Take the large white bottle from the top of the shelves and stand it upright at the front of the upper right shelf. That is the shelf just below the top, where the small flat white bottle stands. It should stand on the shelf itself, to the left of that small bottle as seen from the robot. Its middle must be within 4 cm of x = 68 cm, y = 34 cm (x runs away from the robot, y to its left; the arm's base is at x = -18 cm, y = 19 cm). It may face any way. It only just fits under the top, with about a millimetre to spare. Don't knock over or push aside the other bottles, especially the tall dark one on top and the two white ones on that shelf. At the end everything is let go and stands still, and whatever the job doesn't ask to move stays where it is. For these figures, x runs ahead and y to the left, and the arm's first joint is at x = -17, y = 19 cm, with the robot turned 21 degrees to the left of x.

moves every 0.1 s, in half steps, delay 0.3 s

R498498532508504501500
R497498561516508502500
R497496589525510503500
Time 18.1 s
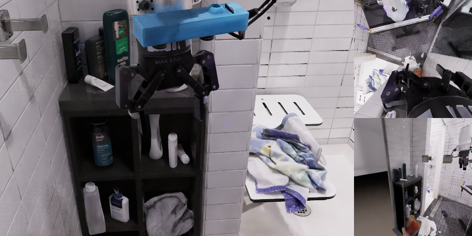C529 R502570372509599488408503461089e582483298

R497496578521510502500
R495496584523512501500
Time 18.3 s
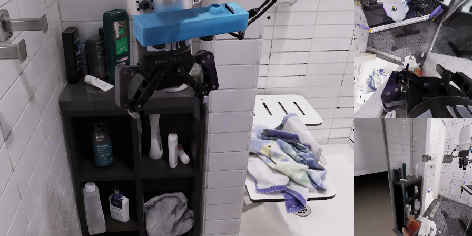C529 R502570375508599490408503462089e582483298

R492494591525512501500
R490492601529514503500
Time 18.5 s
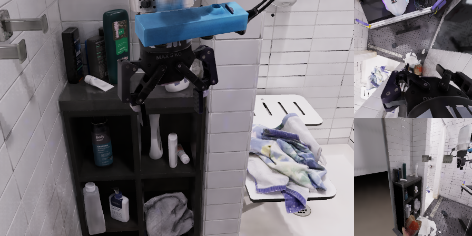C529 R502570379507600495407504463089e581483298

R490492584523512501500
R489490586523512501500
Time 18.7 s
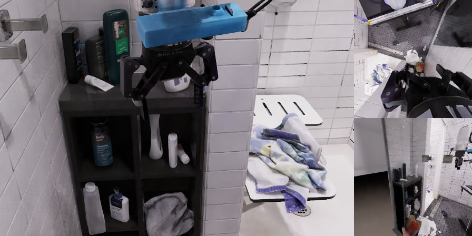C529 R502570385506600500406505465089e581483299

R489488592525512501500
R487488603527514502500
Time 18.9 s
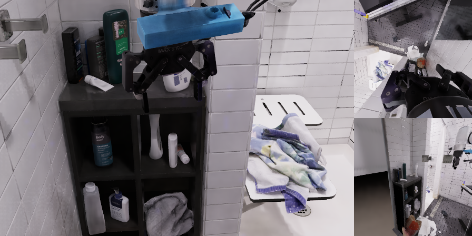C529 R502570392505600507405507468089e580483300

R490490584523512503500
R489490586523512503500
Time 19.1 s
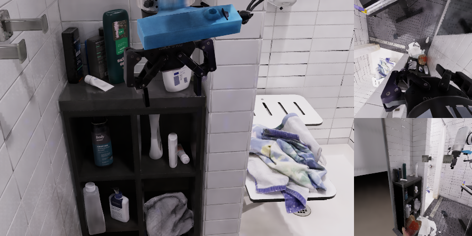C529 R502570397505599512405508471089e579483301

R487490592525512501500
R487488603529514503500
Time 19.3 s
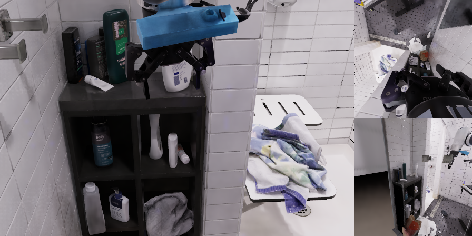C529 R502570405504598520404509475089e577482303

R486490585523512503500
R487492587523512503500
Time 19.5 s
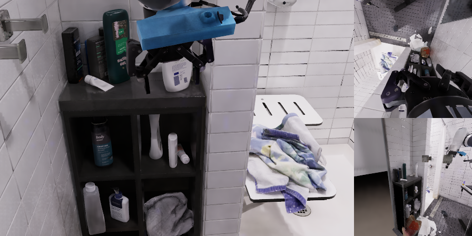C529 R501569409504597524403509477089e576482304

R486490595525512503500
R486488604526514504500
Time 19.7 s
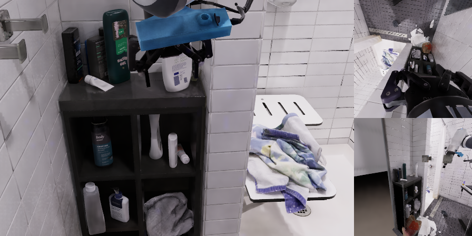C529 R501569418504595532402510481089e574482307

R487490587523512503500
R486492589523512503500
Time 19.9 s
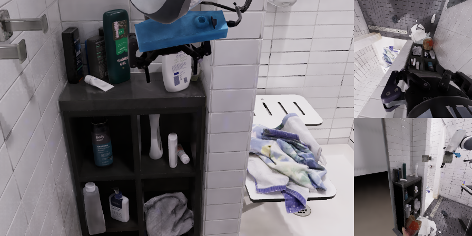C529 R501568423504593537402511484089e573482309

R484490595525512503500
R484488606528512505500
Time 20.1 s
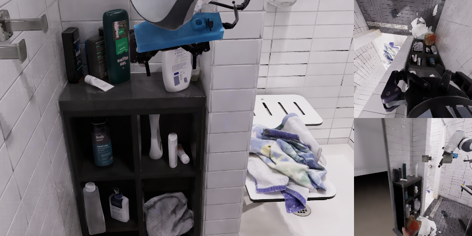C529 R501568430505590542401511488089e572482312

R486490589522510504500
R485492591522510504500
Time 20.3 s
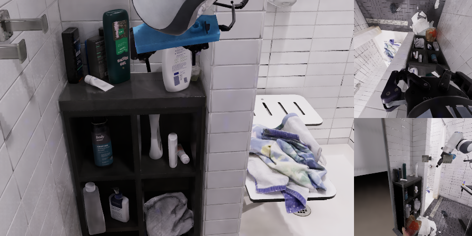C529 R500568435506588547401511491089e570483315

R483490597524512505500
R483488607527512507500
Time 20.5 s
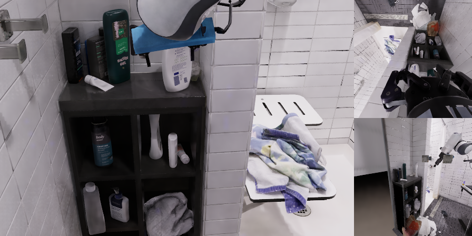C529 R500567442506585553401511494089e569483318

R483490590523510507500
R485492593523510507500
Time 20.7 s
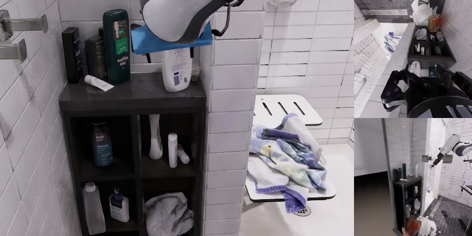C529 R500567446507583556401511496089e568483321

R484490599526512506500
R485488608528512505500
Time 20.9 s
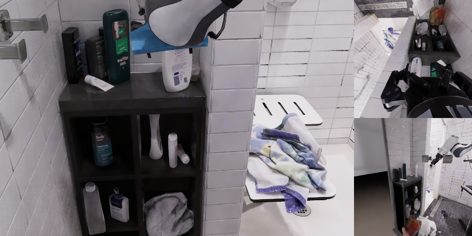C529 R500567452508579561401510499089e567484324

R485490593524510505500
R485492597523510507500
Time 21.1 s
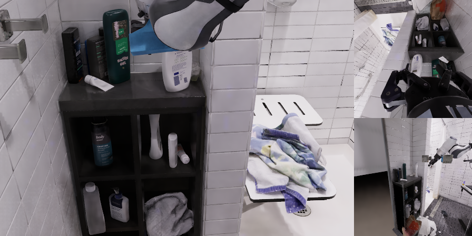C529 R499566459509574566400509503089e565486329

R485490604525510508500
R484486610527510507500
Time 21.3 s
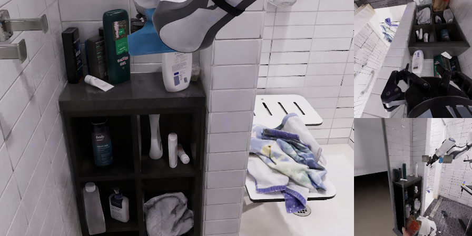C529 R499566466511570571401509507089e564487333

R484490595524508505500
R482492588522508504500
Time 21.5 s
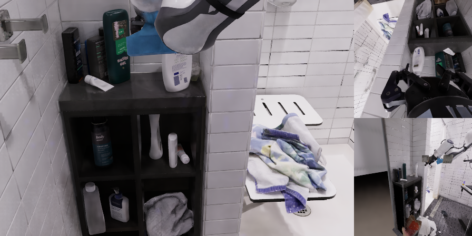C529 R499566471512566574401507510089e563489337

R482490577519506506500
R485488569519506506500
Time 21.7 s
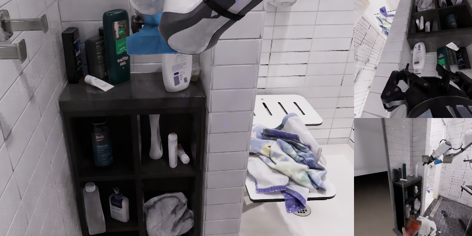C529 R499565478513562578401506512089e561490341

R488486562518506503500
R489488554514506501500
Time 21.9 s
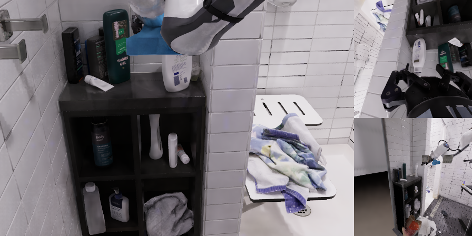C529 R498566483513559580401504514089e560492345

R490488546513506501500
R491488539513506501500
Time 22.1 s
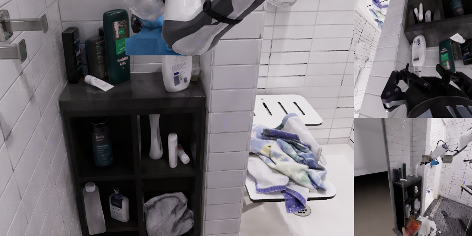C529 R498565487514556582401502515089e559494347

R494488536513506501500
R495488535511506500500
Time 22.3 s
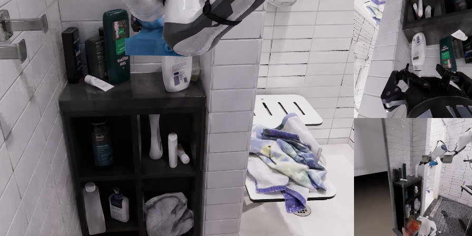C529 R497565489514554583401502515089e558495349

R497488535511506500500
R496488531509504499500
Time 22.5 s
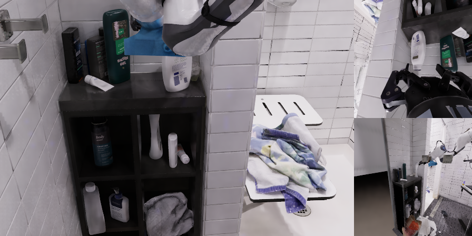C529 R497565491514553584401501516089e557496350

R497488525509504499500
R497488518506504500500
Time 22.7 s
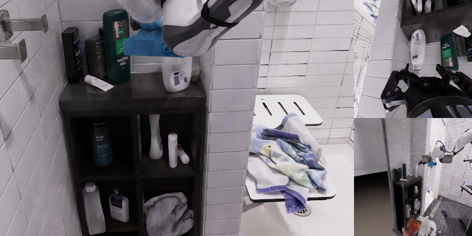C529 R497565492515552584401500517089e557497351

R498488516506504500500
R499488514504504500500
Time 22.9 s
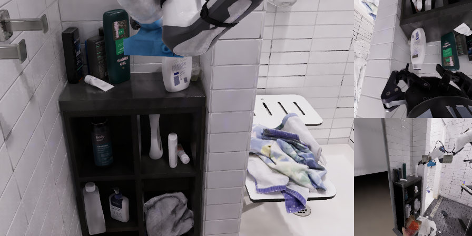C529 R497565494515551585402500517089e557497352

R499490513
R498492510
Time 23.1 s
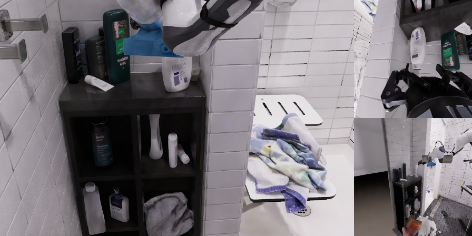C529 R497565494515551585402500517089e556497352

R497496507
R499498504
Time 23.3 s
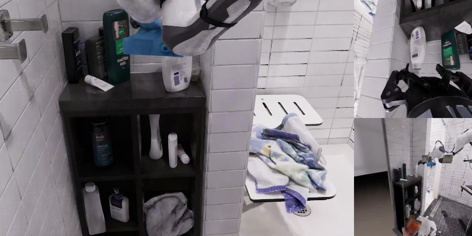C529 R497564494516550585402500518089e556498352

hold
hold
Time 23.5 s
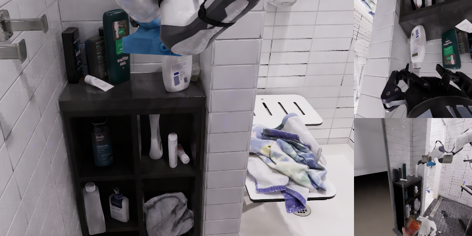C529 R496564495516549586402500519089e556498352

hold
hold
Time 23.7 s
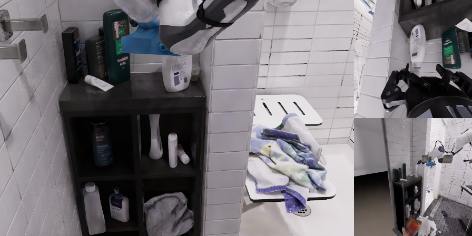C529 R496564496517549586402500519089e555498353

hold
R506502511514498497489
R511506522528498494489
R517514528537500493492
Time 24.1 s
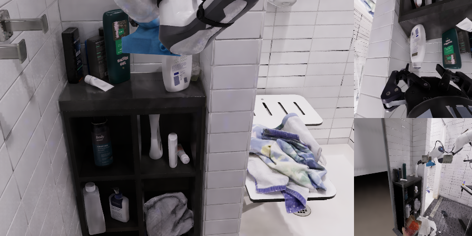C529 R496564496517549586402500519089e555498353

R517522528537500493500
R516524526539500494500
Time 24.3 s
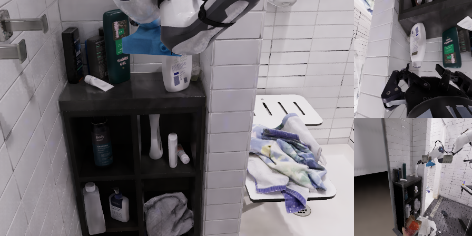C529 R497562498517542589402500518078e555499353

R516520526540500492500
R515516532533500494500
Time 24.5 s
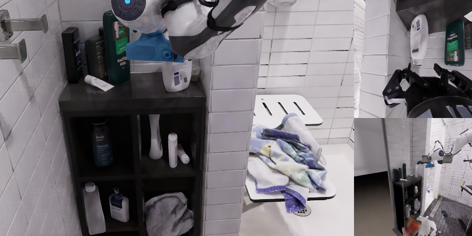C529 R498563501518532593402500519079e553500355

R516514536525500497500
R514508546516498498500
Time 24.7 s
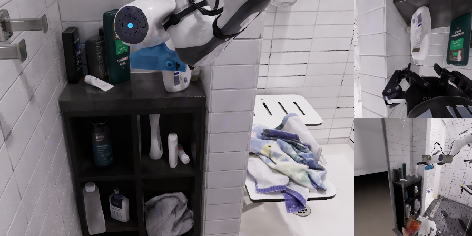C529 R499564503518523596402500519079e552502356

R513502555512498498500
R512502561507500499500
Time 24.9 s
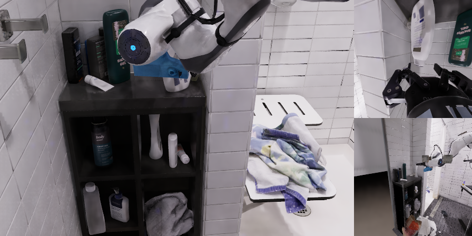C529 R500565505519512597402500519079e550504358

R511504565
R510510562
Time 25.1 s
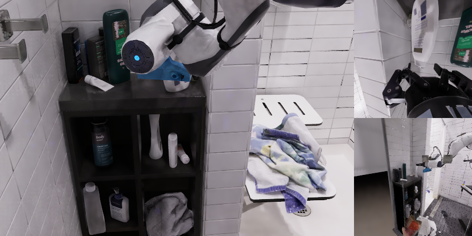C529 R501565508518509598402500518079e549506359

R509512559
R507514552
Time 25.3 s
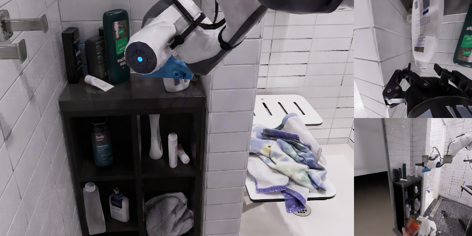C529 R502564513519506598402500519079e548508362

R504514538494496500500
R502514533494496498500
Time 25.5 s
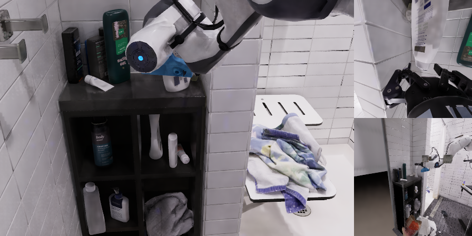C529 R503564515520505598402499520079e548510363

R502512529493496497500
R502512529493496497500
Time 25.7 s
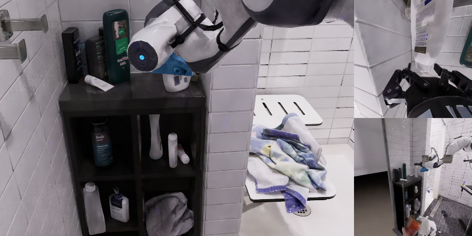C529 R504564518520504598402498520079e548512365

R503514529493496497500
R508514529493496497500
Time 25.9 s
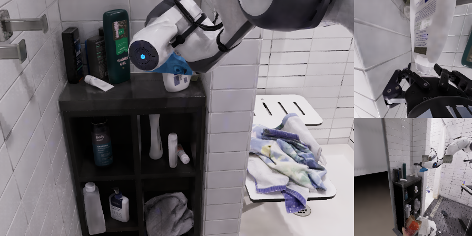C529 R504564521520504598402498520079e548514367

R508514529493496497500
R506514522493496497500
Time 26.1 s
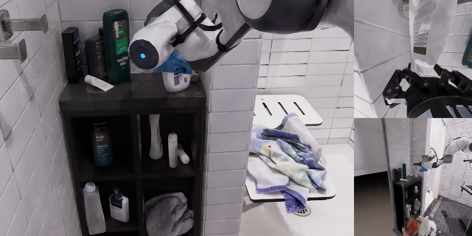C529 R503564522520504598402498520079e547515367

R504514517493496497500
R502514512493496497500
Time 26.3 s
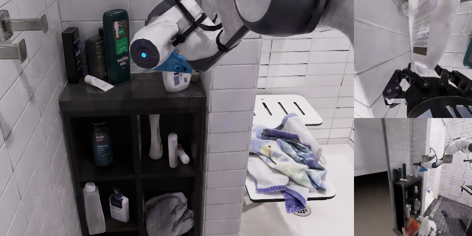C529 R504564523520504598402498520079e547516368

R503514508493496497500
R503512508491496496500
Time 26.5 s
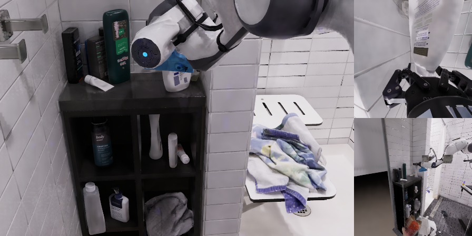C529 R504564524520504598402498520079e548517369

R503512508491496496500
R506510507493498497500
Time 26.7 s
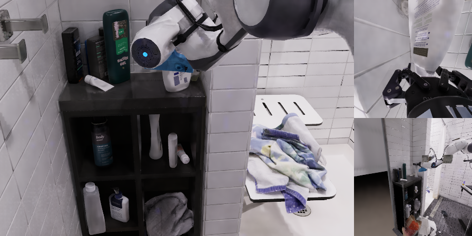C529 R504564525519504598402498520079e547517369

R505508504
R502506501
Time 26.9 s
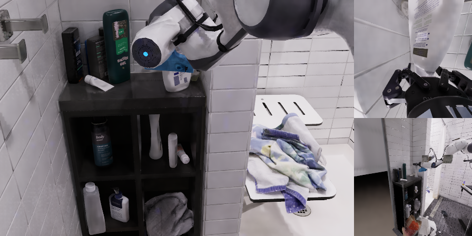C529 R504565525518505598402499518079e548517370

R498506499
R497504497
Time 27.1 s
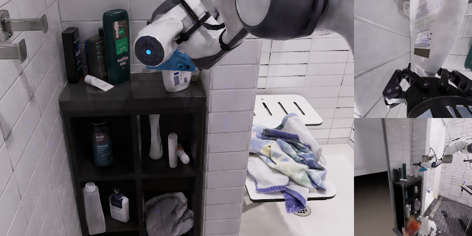C529 R504565526518506598402500518079e548517370

hold
hold
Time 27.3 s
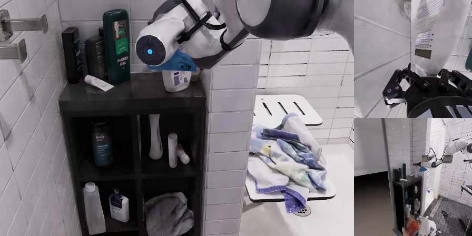C529 R505566526518507598402501518079e548518370

hold
hold
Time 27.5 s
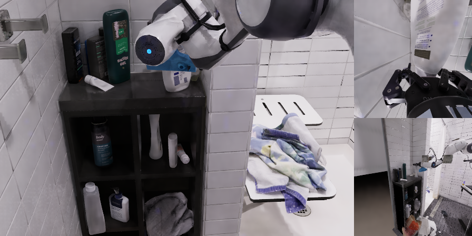C529 R504566526518507598402500518079e548518370

hold
hold
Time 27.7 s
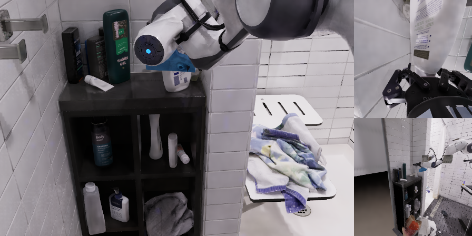C529 R504566526518508598402500518079e548518370

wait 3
R500498500502500501460
R502498501502500501460
R502498501502500501460
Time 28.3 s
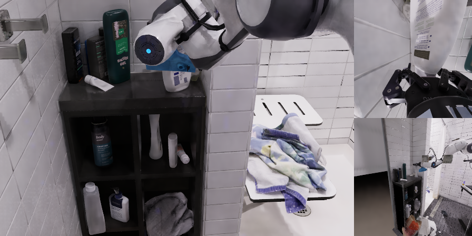C529 R504566526518508598402500518079e548518370

R500498500502500501460
R500498500502500501460
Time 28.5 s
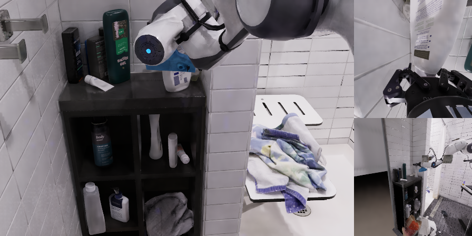C529 R504566526518508598402500518065e548518370

R501502498500500500460
R501502498500500500465
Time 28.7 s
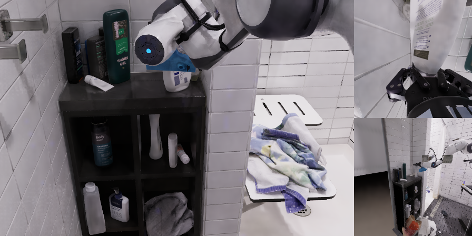C529 R504566526518507598402500518045e548518370

R501502498500500500469
R501502498500500500470
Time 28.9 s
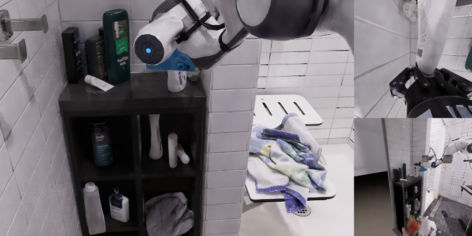C529 R504565526518507598402500518031e548518370

R501502498500500500470
hold
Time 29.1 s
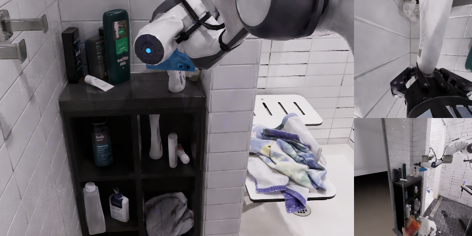C529 R504565526518507598402500518031e548518370

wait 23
R501494498
R499486497
R498470499
R498454499
R498454499
R499454502
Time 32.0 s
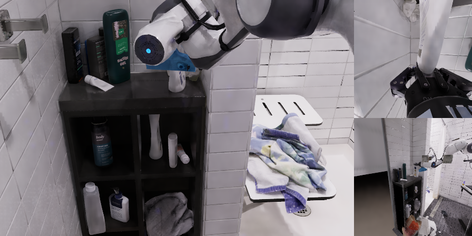C529 R505565526518507598402500518031e548517370

R499458502
R499462502
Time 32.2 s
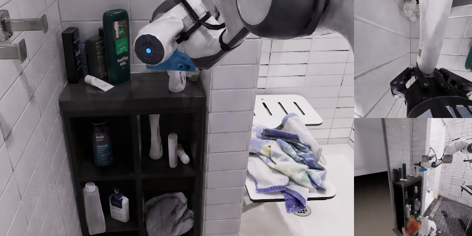C529 R505565525518507598402500518031e549517370

R499464504
R499464504
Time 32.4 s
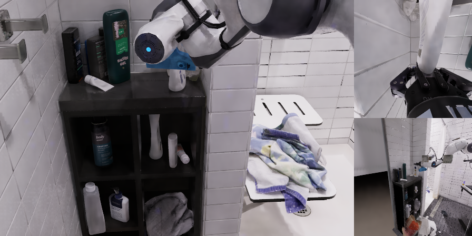C529 R505564525518507598402500518031e549517369

R497468503
R496476505
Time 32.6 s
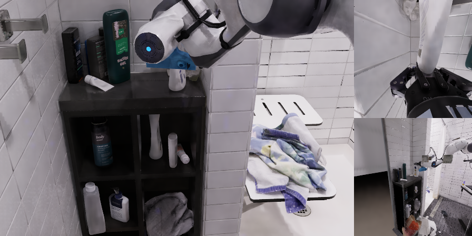C529 R505564525518507598402500518031e549516369

R498488506
R500500506
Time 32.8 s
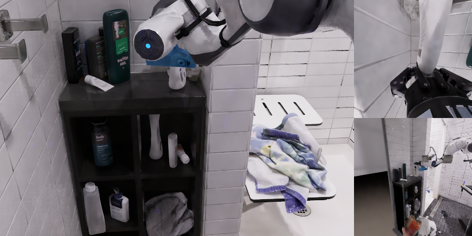C529 R505561525518507598402500518031e549515369

R500504506
R498506506
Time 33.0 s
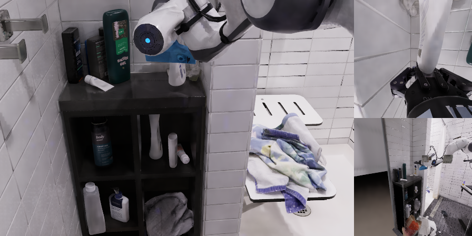C529 R505559525518507598402500518031e549515368

R496504505
R496504505
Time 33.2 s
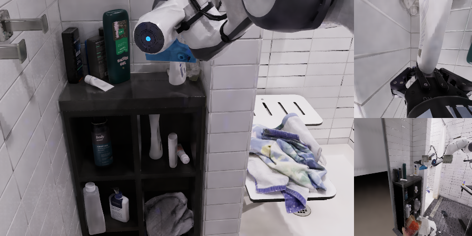C529 R505559525518507598402500518031e550515368

R496504505
R498504506
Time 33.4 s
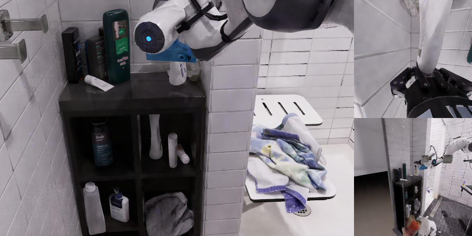C529 R505559525518507598402500518031e550515368

R498502506
R499500504
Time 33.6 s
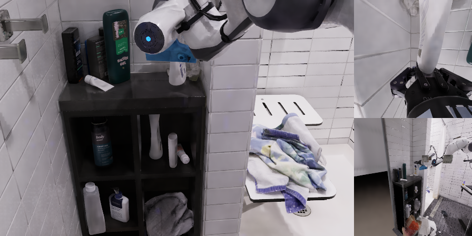C529 R505559525518508598402500518031e550515368

hold
hold
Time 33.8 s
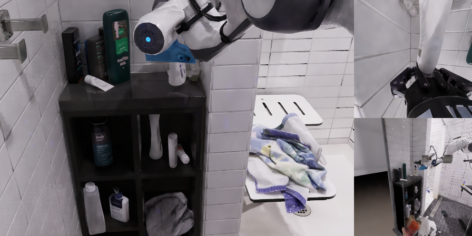C529 R504560525518508598402500518031e549515369

hold
hold
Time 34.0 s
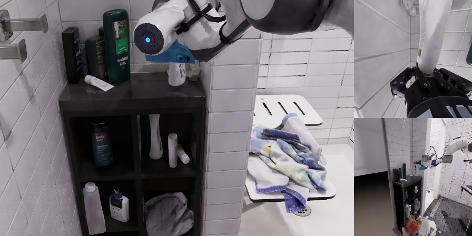C529 R504560526518507598402500518031e549516369

hold
hold
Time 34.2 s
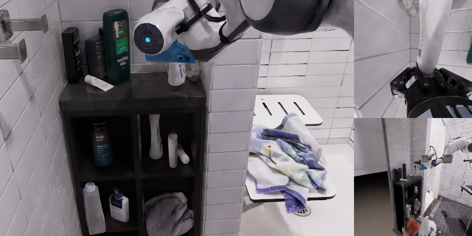C529 R504560526518507598402500518031e549516369

R498498482
R498498467
R495498442500498500490
R496496419
R496488395
R499482379504498501490
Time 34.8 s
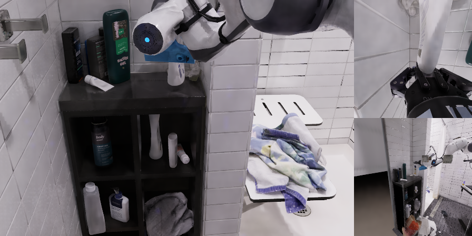C529 R503560525517508598402500517031e549515368

R502482376504496501490
R508482372504496501490
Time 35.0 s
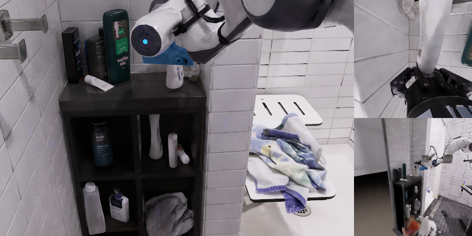C529 R502561521517509598401501517031e549512366

R511484371506496502490
R514484374506496502490
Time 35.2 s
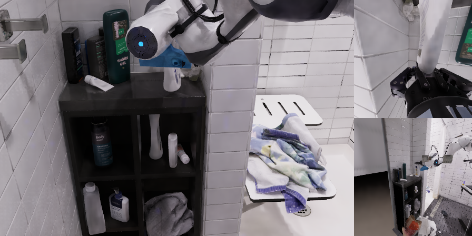C529 R500560514516509598401501516031e549508362

R512486373506496502490
R511486371506496502490
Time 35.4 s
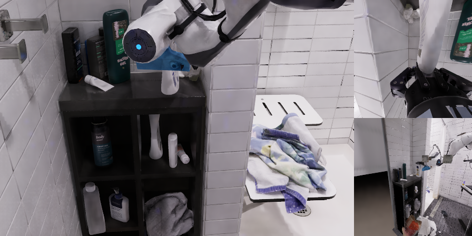C529 R499560509515509598401501515031e550505359

R511486375506496502490
R508510387506496502490
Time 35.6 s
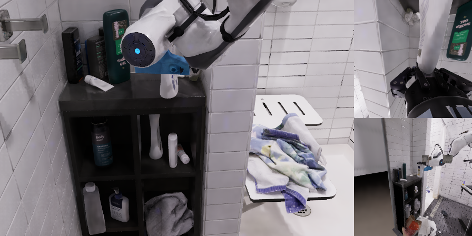C529 R498560502514509599401501514031e551501354

R508534398506496502490
R509540418506496502490
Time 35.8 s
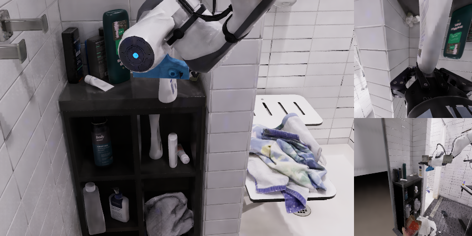C529 R497560493513509599401501513031e553497349

R510558444506496502490
R508566464507496503490
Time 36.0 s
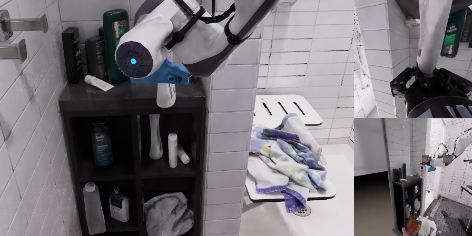C529 R496561487513509599401501513031e553495346

R506570479507496503490
R501580487507496503490
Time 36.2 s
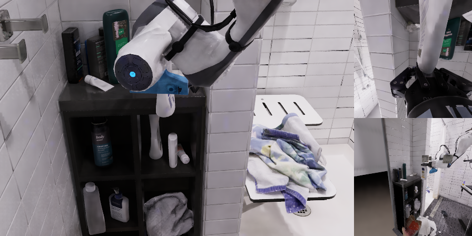C529 R496565483512510599401501512031e553494345

R495588491507496503490
R490584492507496503490
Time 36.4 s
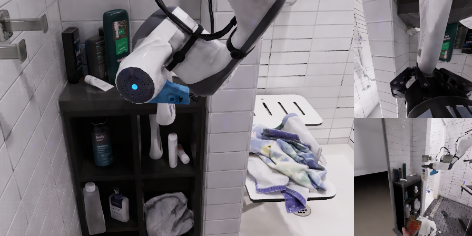C529 R497570481511510599401501511031e553495346

R487586495507496503490
R486584497507496503490
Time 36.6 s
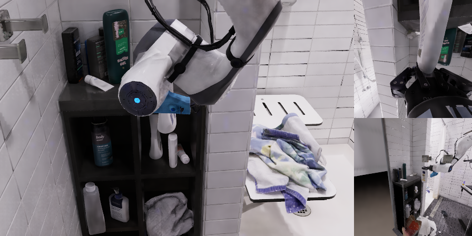C529 R497577481511510599401501511031e551497348

R485576500507494503490
R483578504507494505490
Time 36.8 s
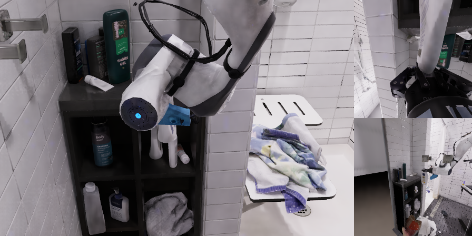C529 R496586481511510599401502511031e548500351

R483580506509494506490
R483576506509494506490
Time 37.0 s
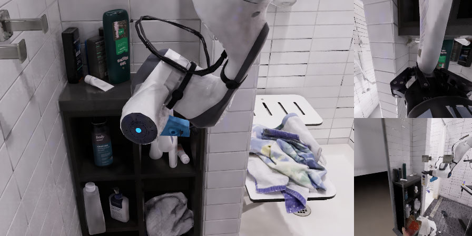C529 R496593481510510599401502510031e546503354

R481582505509494506490e483558549
R478584506507494505490e486562552
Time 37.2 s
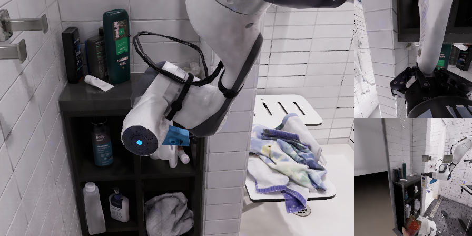C529 R495600481510510599400502510031e544506357

R482580508507496505490
R487582516507496505490
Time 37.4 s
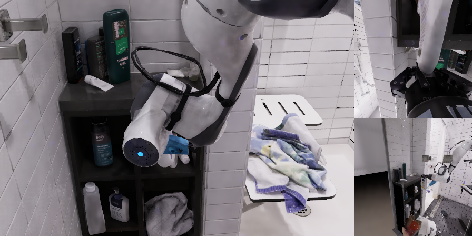C529 R495604481509510599400502509031e543509359

R487580521509496506490
R487574523509496506490
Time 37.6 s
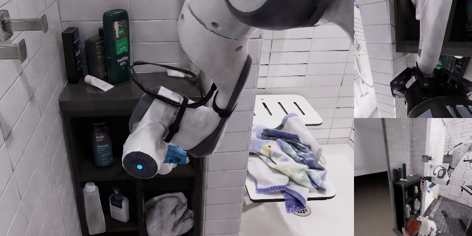C529 R493611481508509599400502508031e541514363

R486552518509496506490e505558543
R488542519509496506490e512554541
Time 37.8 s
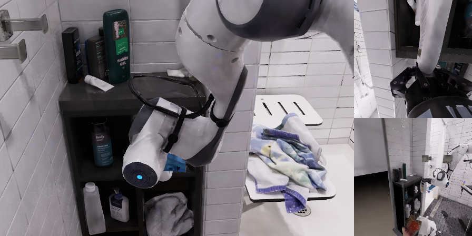C529 R493620482508509599400502508031e540519367

R492532520509496506490
R496528522509496504490
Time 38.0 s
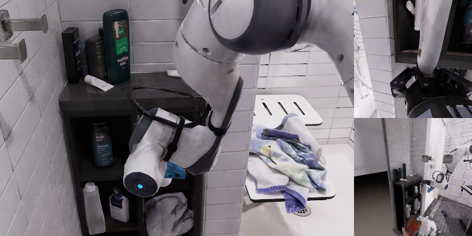C529 R492625484508508599400502508031e539524370

R493522519507496503490
R489518513507496503490e516536526
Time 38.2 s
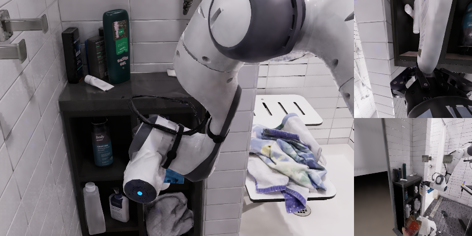C529 R492628485508508599400501508031e540527372

R486514507507496503490e518532524
R491512507507496503490
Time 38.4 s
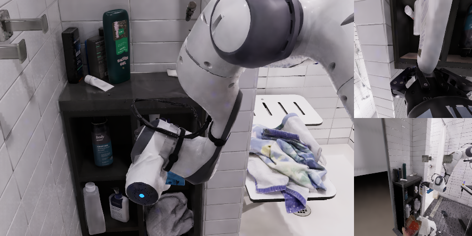C529 R493631487508507599400501508031e540531374

R493512508506496500490
R491512507506496500490
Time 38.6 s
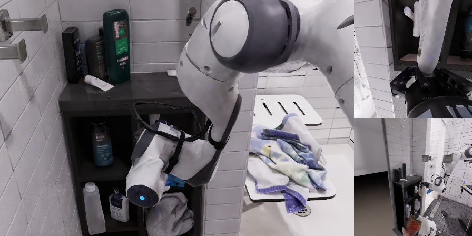C529 R492633488508506600400500508031e541533376

R488508504506496500490e513524516
R487502501506496500490e512518513
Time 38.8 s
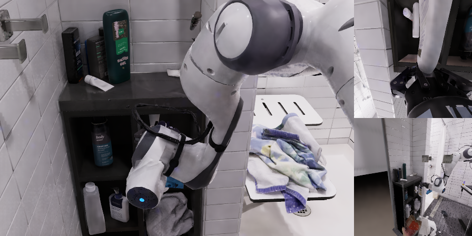C529 R493634489508506600400499508031e542535377

R490498498506496500490
R492494499504496500490
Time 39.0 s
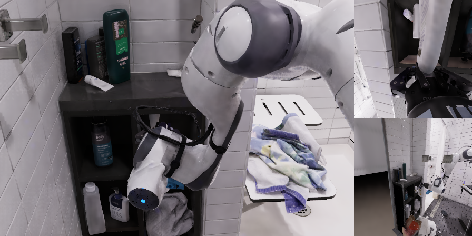C529 R492636489508506600400499508031e543537378

R491492496504496500490
R488490493504496500490
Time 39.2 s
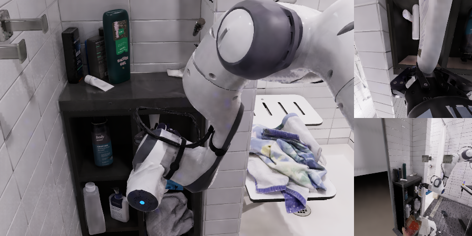C529 R492636490508506600400499508031e544538379

R490492494504496500490
R494496493
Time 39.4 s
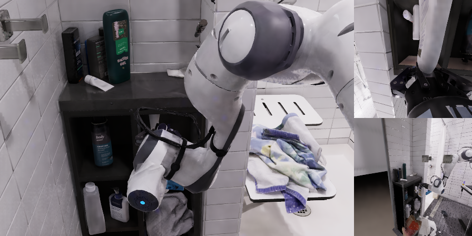C529 R492636490508505600400499508031e544538379

R500500496
R502500494
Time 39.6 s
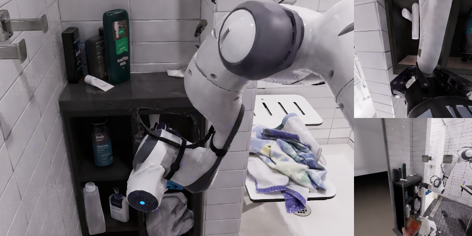C529 R491636490507504600400499507031e544538379

R504500495
R503498497
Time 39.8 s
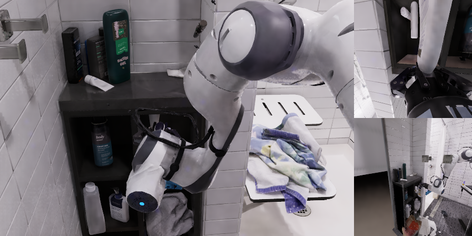C529 R491635490506503600400499506031e544538379

R503498497
R503498497
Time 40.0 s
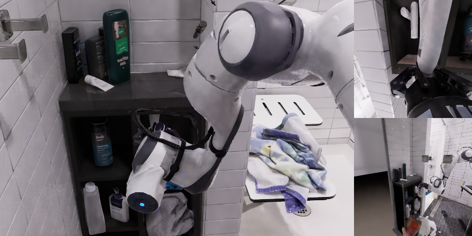C529 R491636490506503600400499506031e544539379

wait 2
R502496501
R502496501
R500496500
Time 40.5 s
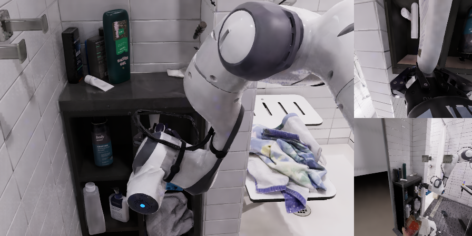C529 R491636489506503600400499506031e544538379

R500496500
R500496500
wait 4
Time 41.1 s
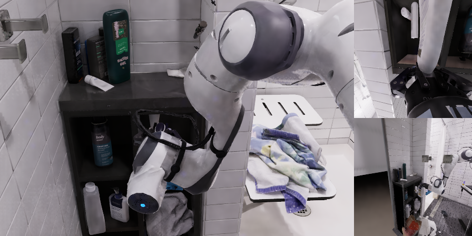C529 R491635489506503600400499506031e544538379

hold
hold
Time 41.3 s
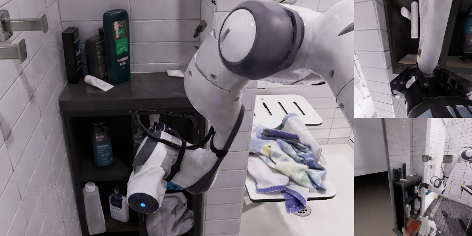C529 R491635489506503600400499506031e544538379

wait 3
R497494497513496501490
R499488493525492503490
R500492506529494503490
R496502520525498501490
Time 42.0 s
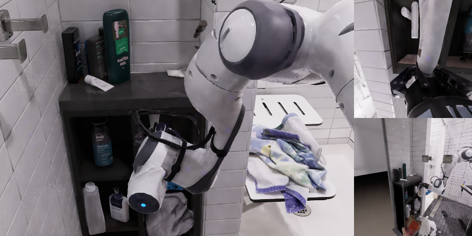C529 R491635489506502600400499506031e544538379

R492510536521500502490
R488510551521502502490
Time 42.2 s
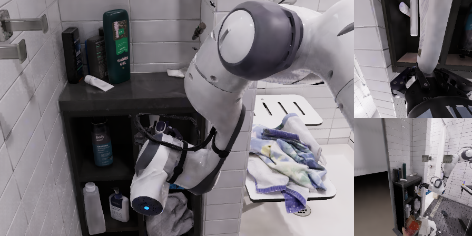C529 R492633489503496600400498503031e543539379

R487508555518502503490
R487508553516504502490
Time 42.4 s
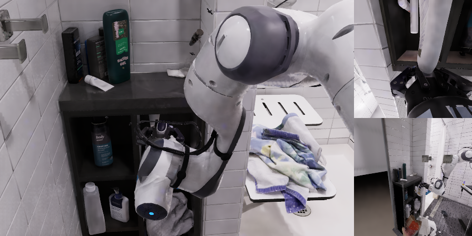C529 R492633490502492600400497502031e543540379

R488510541512504503490
R489512532510504502490
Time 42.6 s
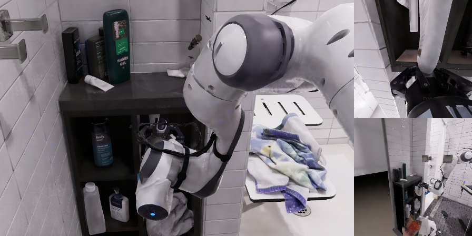C529 R492632494502488599400497501031e542543380

R489516522508504501490
R491520516506502500490
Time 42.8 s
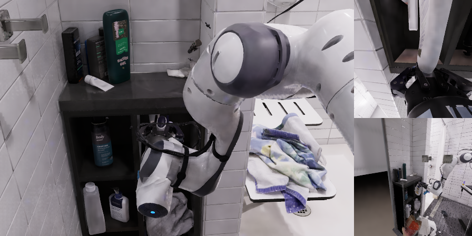C529 R491632496502485599400496502031e542546381

R494524510
R496526509
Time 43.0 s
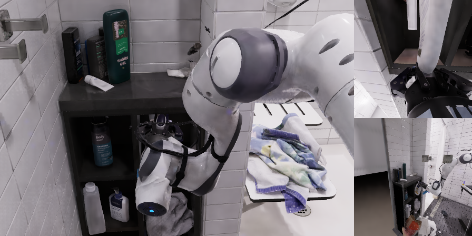C529 R491632498502484599400496502031e542547381

R496526511
R496524511503504499490
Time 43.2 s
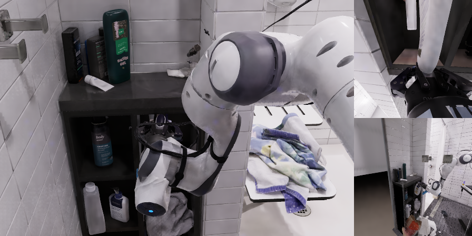C529 R491632498502484599400496502031e542548381

R495520517498504499490
R496518522496504499490
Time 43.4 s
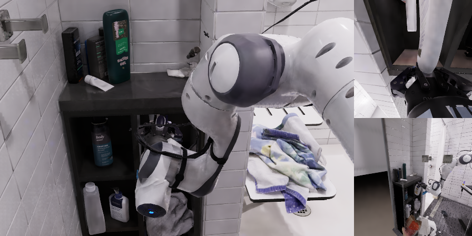C529 R491634498502484599400496501031e541549381

R495516528492504499490
R496516531490504498490
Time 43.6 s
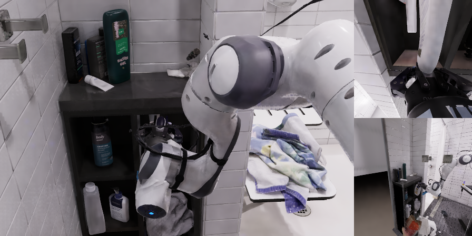C529 R491634498502484599400496501031e541550381

R499516534489504496490
R501516535487506495490
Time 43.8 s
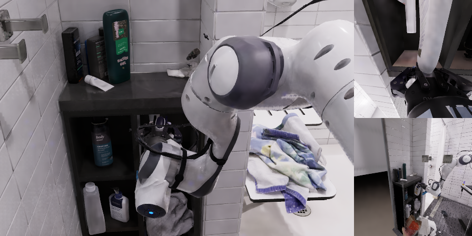C529 R490634499502485599400495501031e541550381

R504516534487506495490
R504516534484506496490
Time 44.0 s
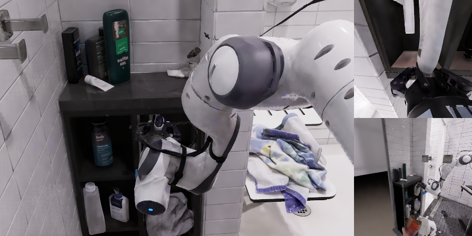C529 R489634500501488599400495500031e542550381

R505516532484508496490
R505514532484508496490
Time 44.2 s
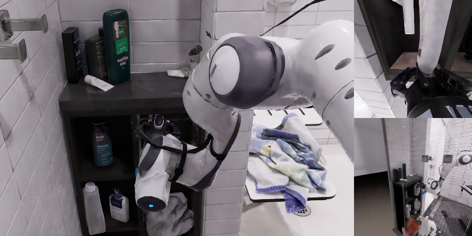C529 R489635502500489599400496500031e542550382

R505512536484508496490
R503512542484506496490
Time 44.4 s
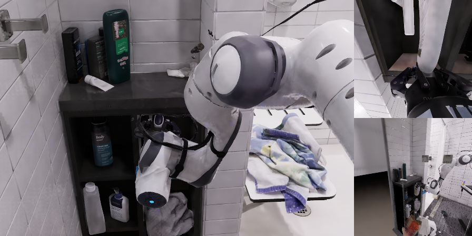C529 R489635503500493600400497500031e542550382

R504512545484508498490
R506512543484508498490
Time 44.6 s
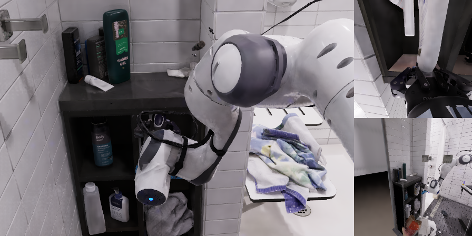C529 R489636504500495600400497500031e543549382

R507510537487508499490
R507508535488508497490
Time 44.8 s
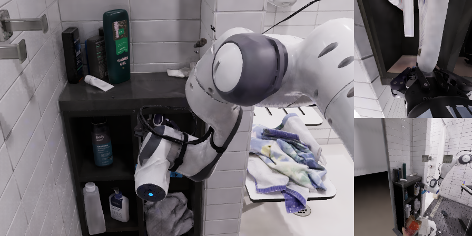C529 R488636505500498600400498500031e543549382

R507506535488508497490
R508506533490508498490
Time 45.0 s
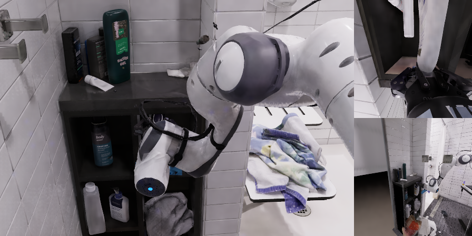C529 R488636507500501600400498500031e544549382

R508504529494508500490
R509504525496508499490
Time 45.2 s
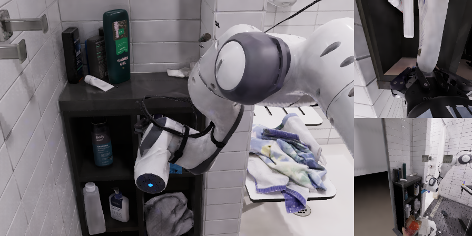C529 R488637508500503600400499500031e544549382

R508504523496508499490
R508504523498508499490
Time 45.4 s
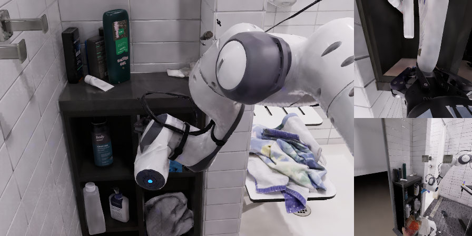C529 R488637509500506600400499500031e545549383

R508504523498508499490
R507504520498508499490
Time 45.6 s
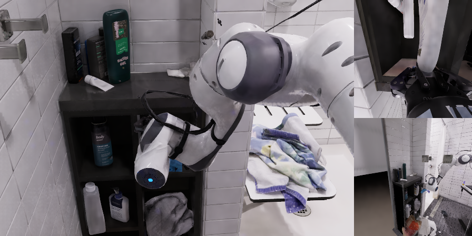C529 R488637509500506600400499500031e545549383

R506502517
R506502513
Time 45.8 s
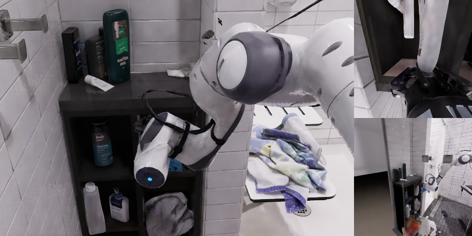C529 R488637510501507600400499501031e545550383

R503502508
hold
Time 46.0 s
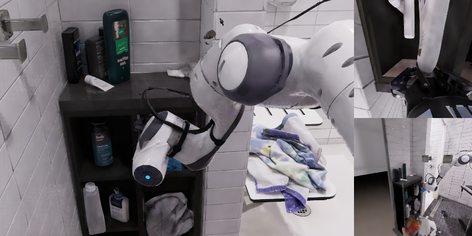C529 R488637511502507600400499502031e545550383

R495502496
R494502493
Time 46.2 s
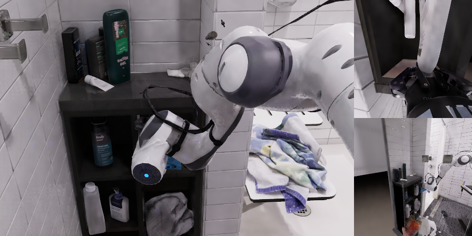C529 R489637513504507600400499504031e545552383

R495502491
R495502491
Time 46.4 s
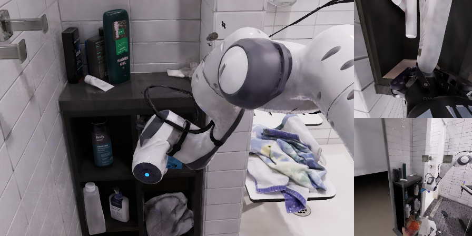C529 R489637513504507600400499504031e546552384

R497502492
R497502492
R499502493
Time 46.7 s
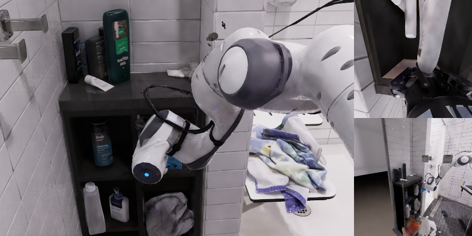C529 R489637513504507600400499504031e546552384

R499502493
R500502494
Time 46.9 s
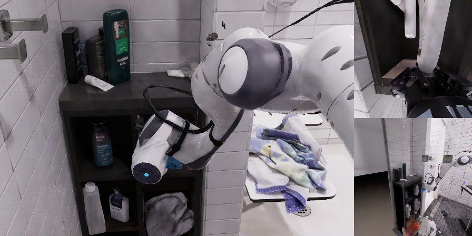C529 R489637513504507600400499504031e545552384

R500502494
R500502494
R500502494
R500502494
R500502496
R501502496
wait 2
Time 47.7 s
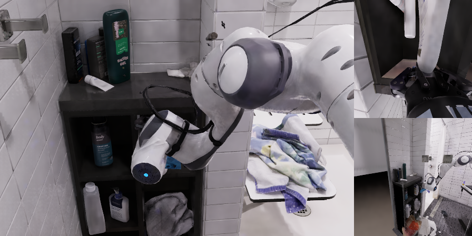C529 R489637512504507600400499504031e545552383

hold
hold
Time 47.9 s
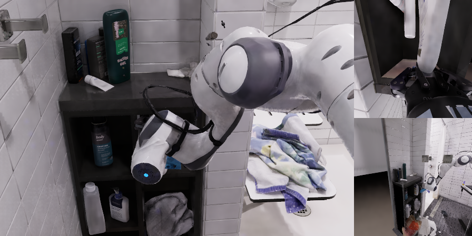C529 R489637512504507600400500504031e545552383

hold
hold
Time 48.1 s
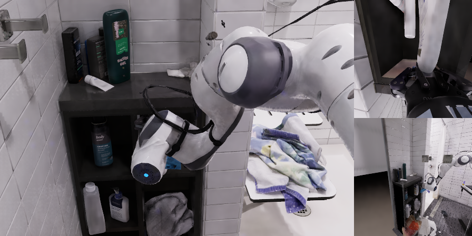C529 R489637512504507600400500504031e545552383

hold
hold
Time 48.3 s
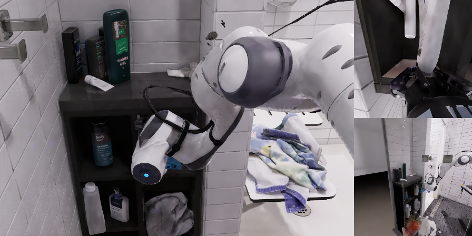C529 R489637512504507600400500504031e545552383

hold
hold
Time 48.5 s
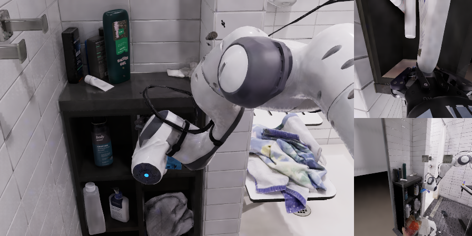C529 R489637512504507600400500504031e545552383

hold
hold
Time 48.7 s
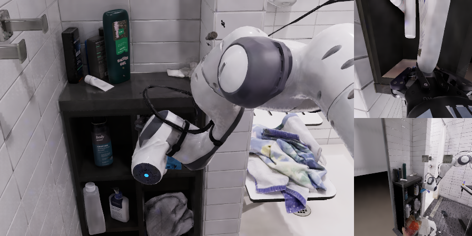C529 R489637512504507600400500504031e545552383

hold
hold
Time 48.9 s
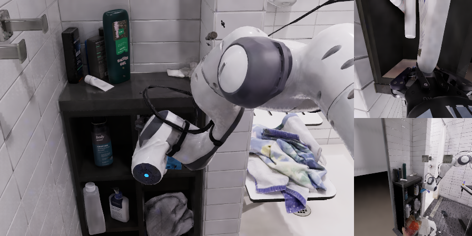C529 R489637512504507600400500504031e545552383

hold
hold
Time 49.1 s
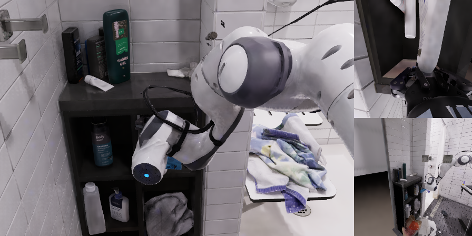C529 R489637512504507600400500504031e545552383

hold
hold
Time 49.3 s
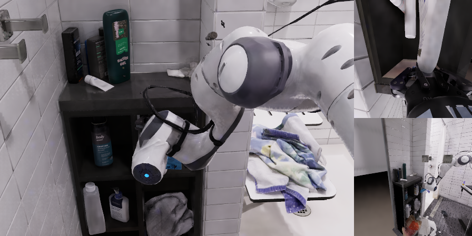C529 R489637512504507600400499504031e545552383

hold
R498502499500500500531
R498502499500500500531
R498502499500500500531
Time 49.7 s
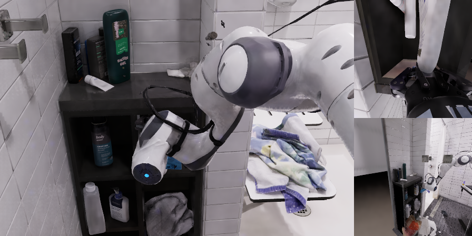C529 R489637512504507600400499504031e545552383

R499496504502500501522
R501490509502500501513
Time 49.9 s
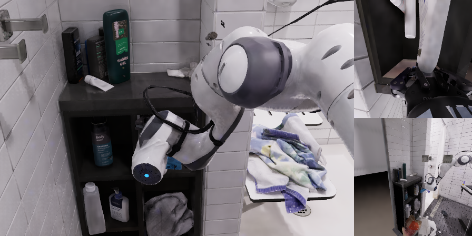C529 R489638512504508600400500504039e545552383

R503488510
R501488509
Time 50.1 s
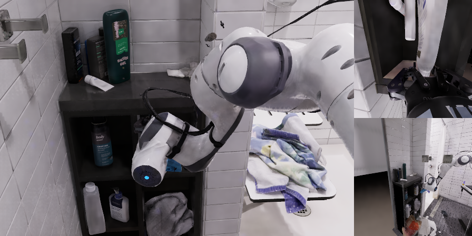C529 R489639511503508600400500503053e545552383

R501488509
R500492506
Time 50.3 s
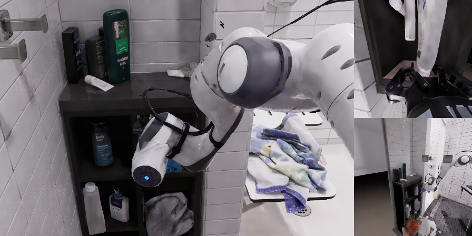C529 R489639511503508600400499503062e545552383

R500496504
hold
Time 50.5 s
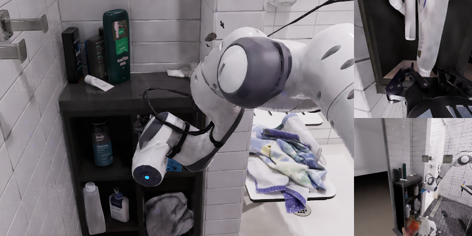C529 R489638511503508600400499503062e545552383

hold
hold
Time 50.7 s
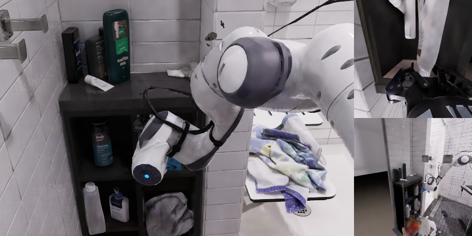C529 R489637512504507600400499504062e545552383

R499502497
R499502493
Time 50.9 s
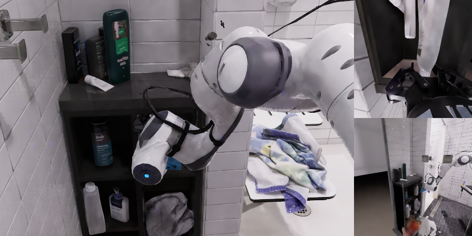C529 R489637512504507600400499504062e545552383

R499502487
R499502480
R497500469
R497498458
R497496443
R494492433
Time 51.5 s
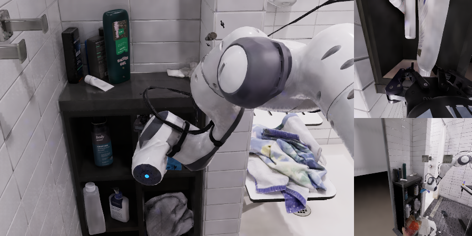C529 R489638511504508600400499504062e545551383

R496492423
R499490422
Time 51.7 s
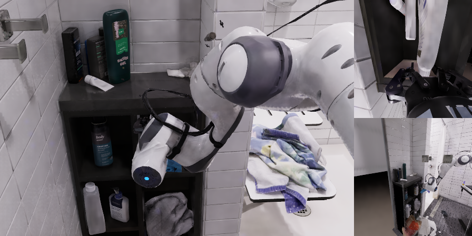C529 R489638510504507600400499504062e545551383

R500490429
R504490435
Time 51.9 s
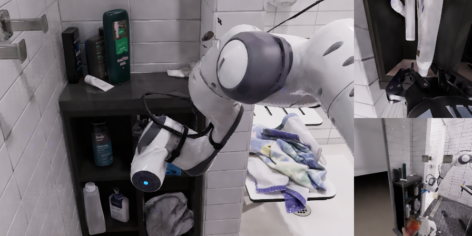C529 R488638506503507600400500503062e545549383

R505490444
R507490449
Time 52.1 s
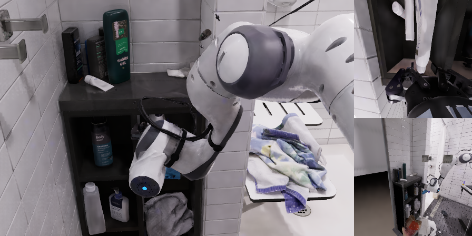C529 R487638502503507600400500503062e544546382

R507490455
R505492459
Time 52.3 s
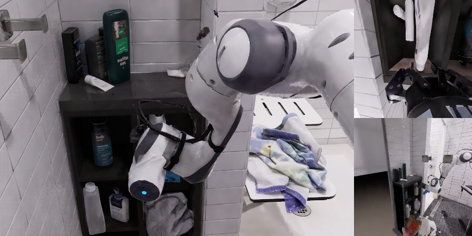C529 R487638498502507600400500502062e544544381

R505492461
R503492460e510478497
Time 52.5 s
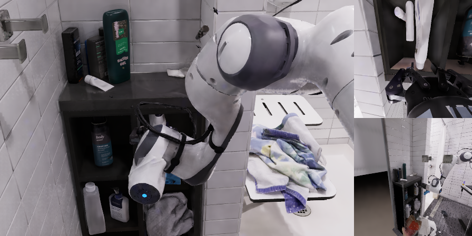C529 R487638496502507600400500502062e544542381

R504492463e512480498
R504494469
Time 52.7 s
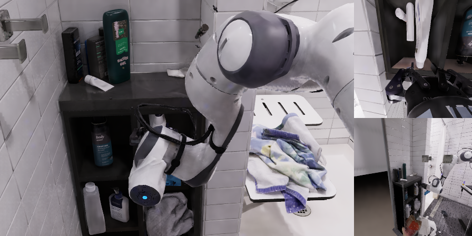C529 R488638494502507600400500502062e544541380

R507494477
R507492483
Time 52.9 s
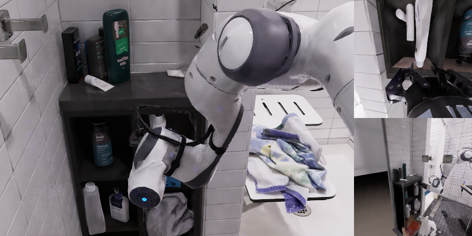C529 R487638492502506600400499502062e544541380

R508492486
R506492485
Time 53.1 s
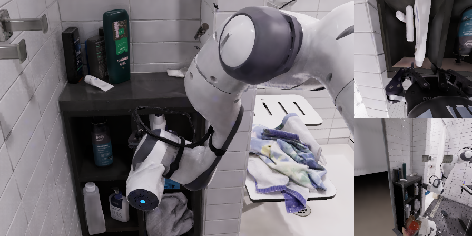C529 R487638491502507600400499502062e545541380

R506494485
R503494486
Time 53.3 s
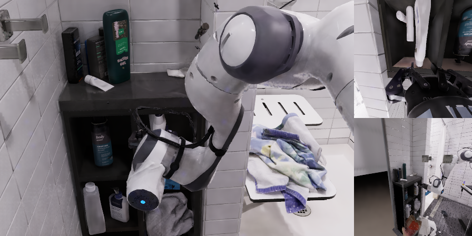C529 R487638491502507600400499502062e545540380

R504496491
R504498495
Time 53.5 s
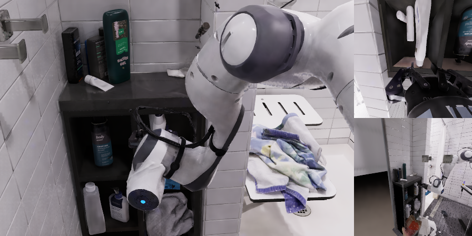C529 R487638491502507600400499503062e545540380

hold
hold
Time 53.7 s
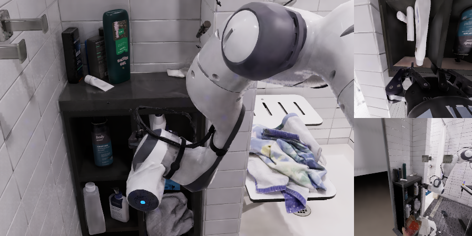C529 R488637490503507600400499503062e546539380

hold
hold
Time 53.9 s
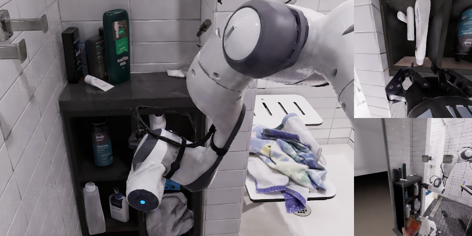C529 R488637489503507600400499503062e546539380

hold
hold
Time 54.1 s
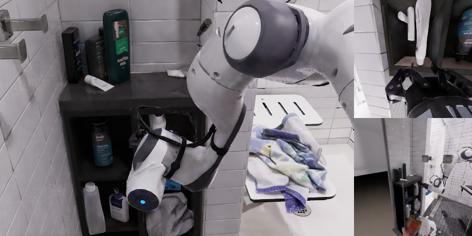C529 R488637489503507600400499503062e546538380

hold
hold
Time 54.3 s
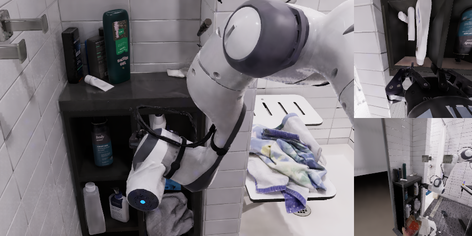C529 R488637489503507600400499503062e546538380

hold
hold
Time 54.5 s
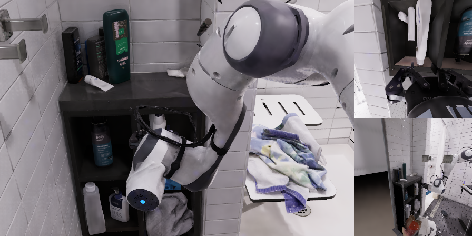C529 R488637489503507600400499503062e546538380

hold
hold
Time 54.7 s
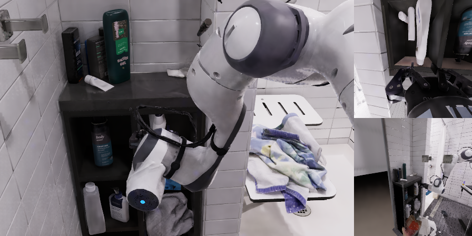C529 R488637489503507600400499503062e546538380

hold
hold
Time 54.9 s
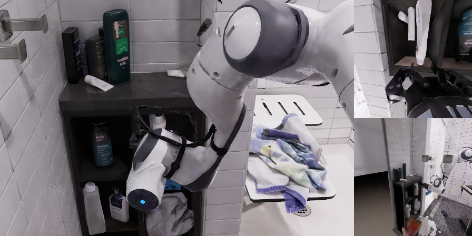C529 R488637489503507600400499503062e546538380

hold
hold
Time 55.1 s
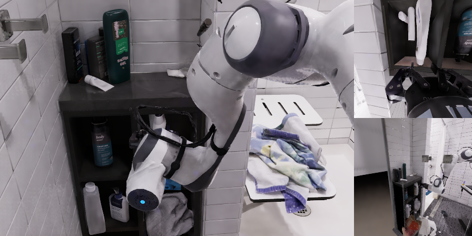C529 R488637489503507600400499503062e546538380

done
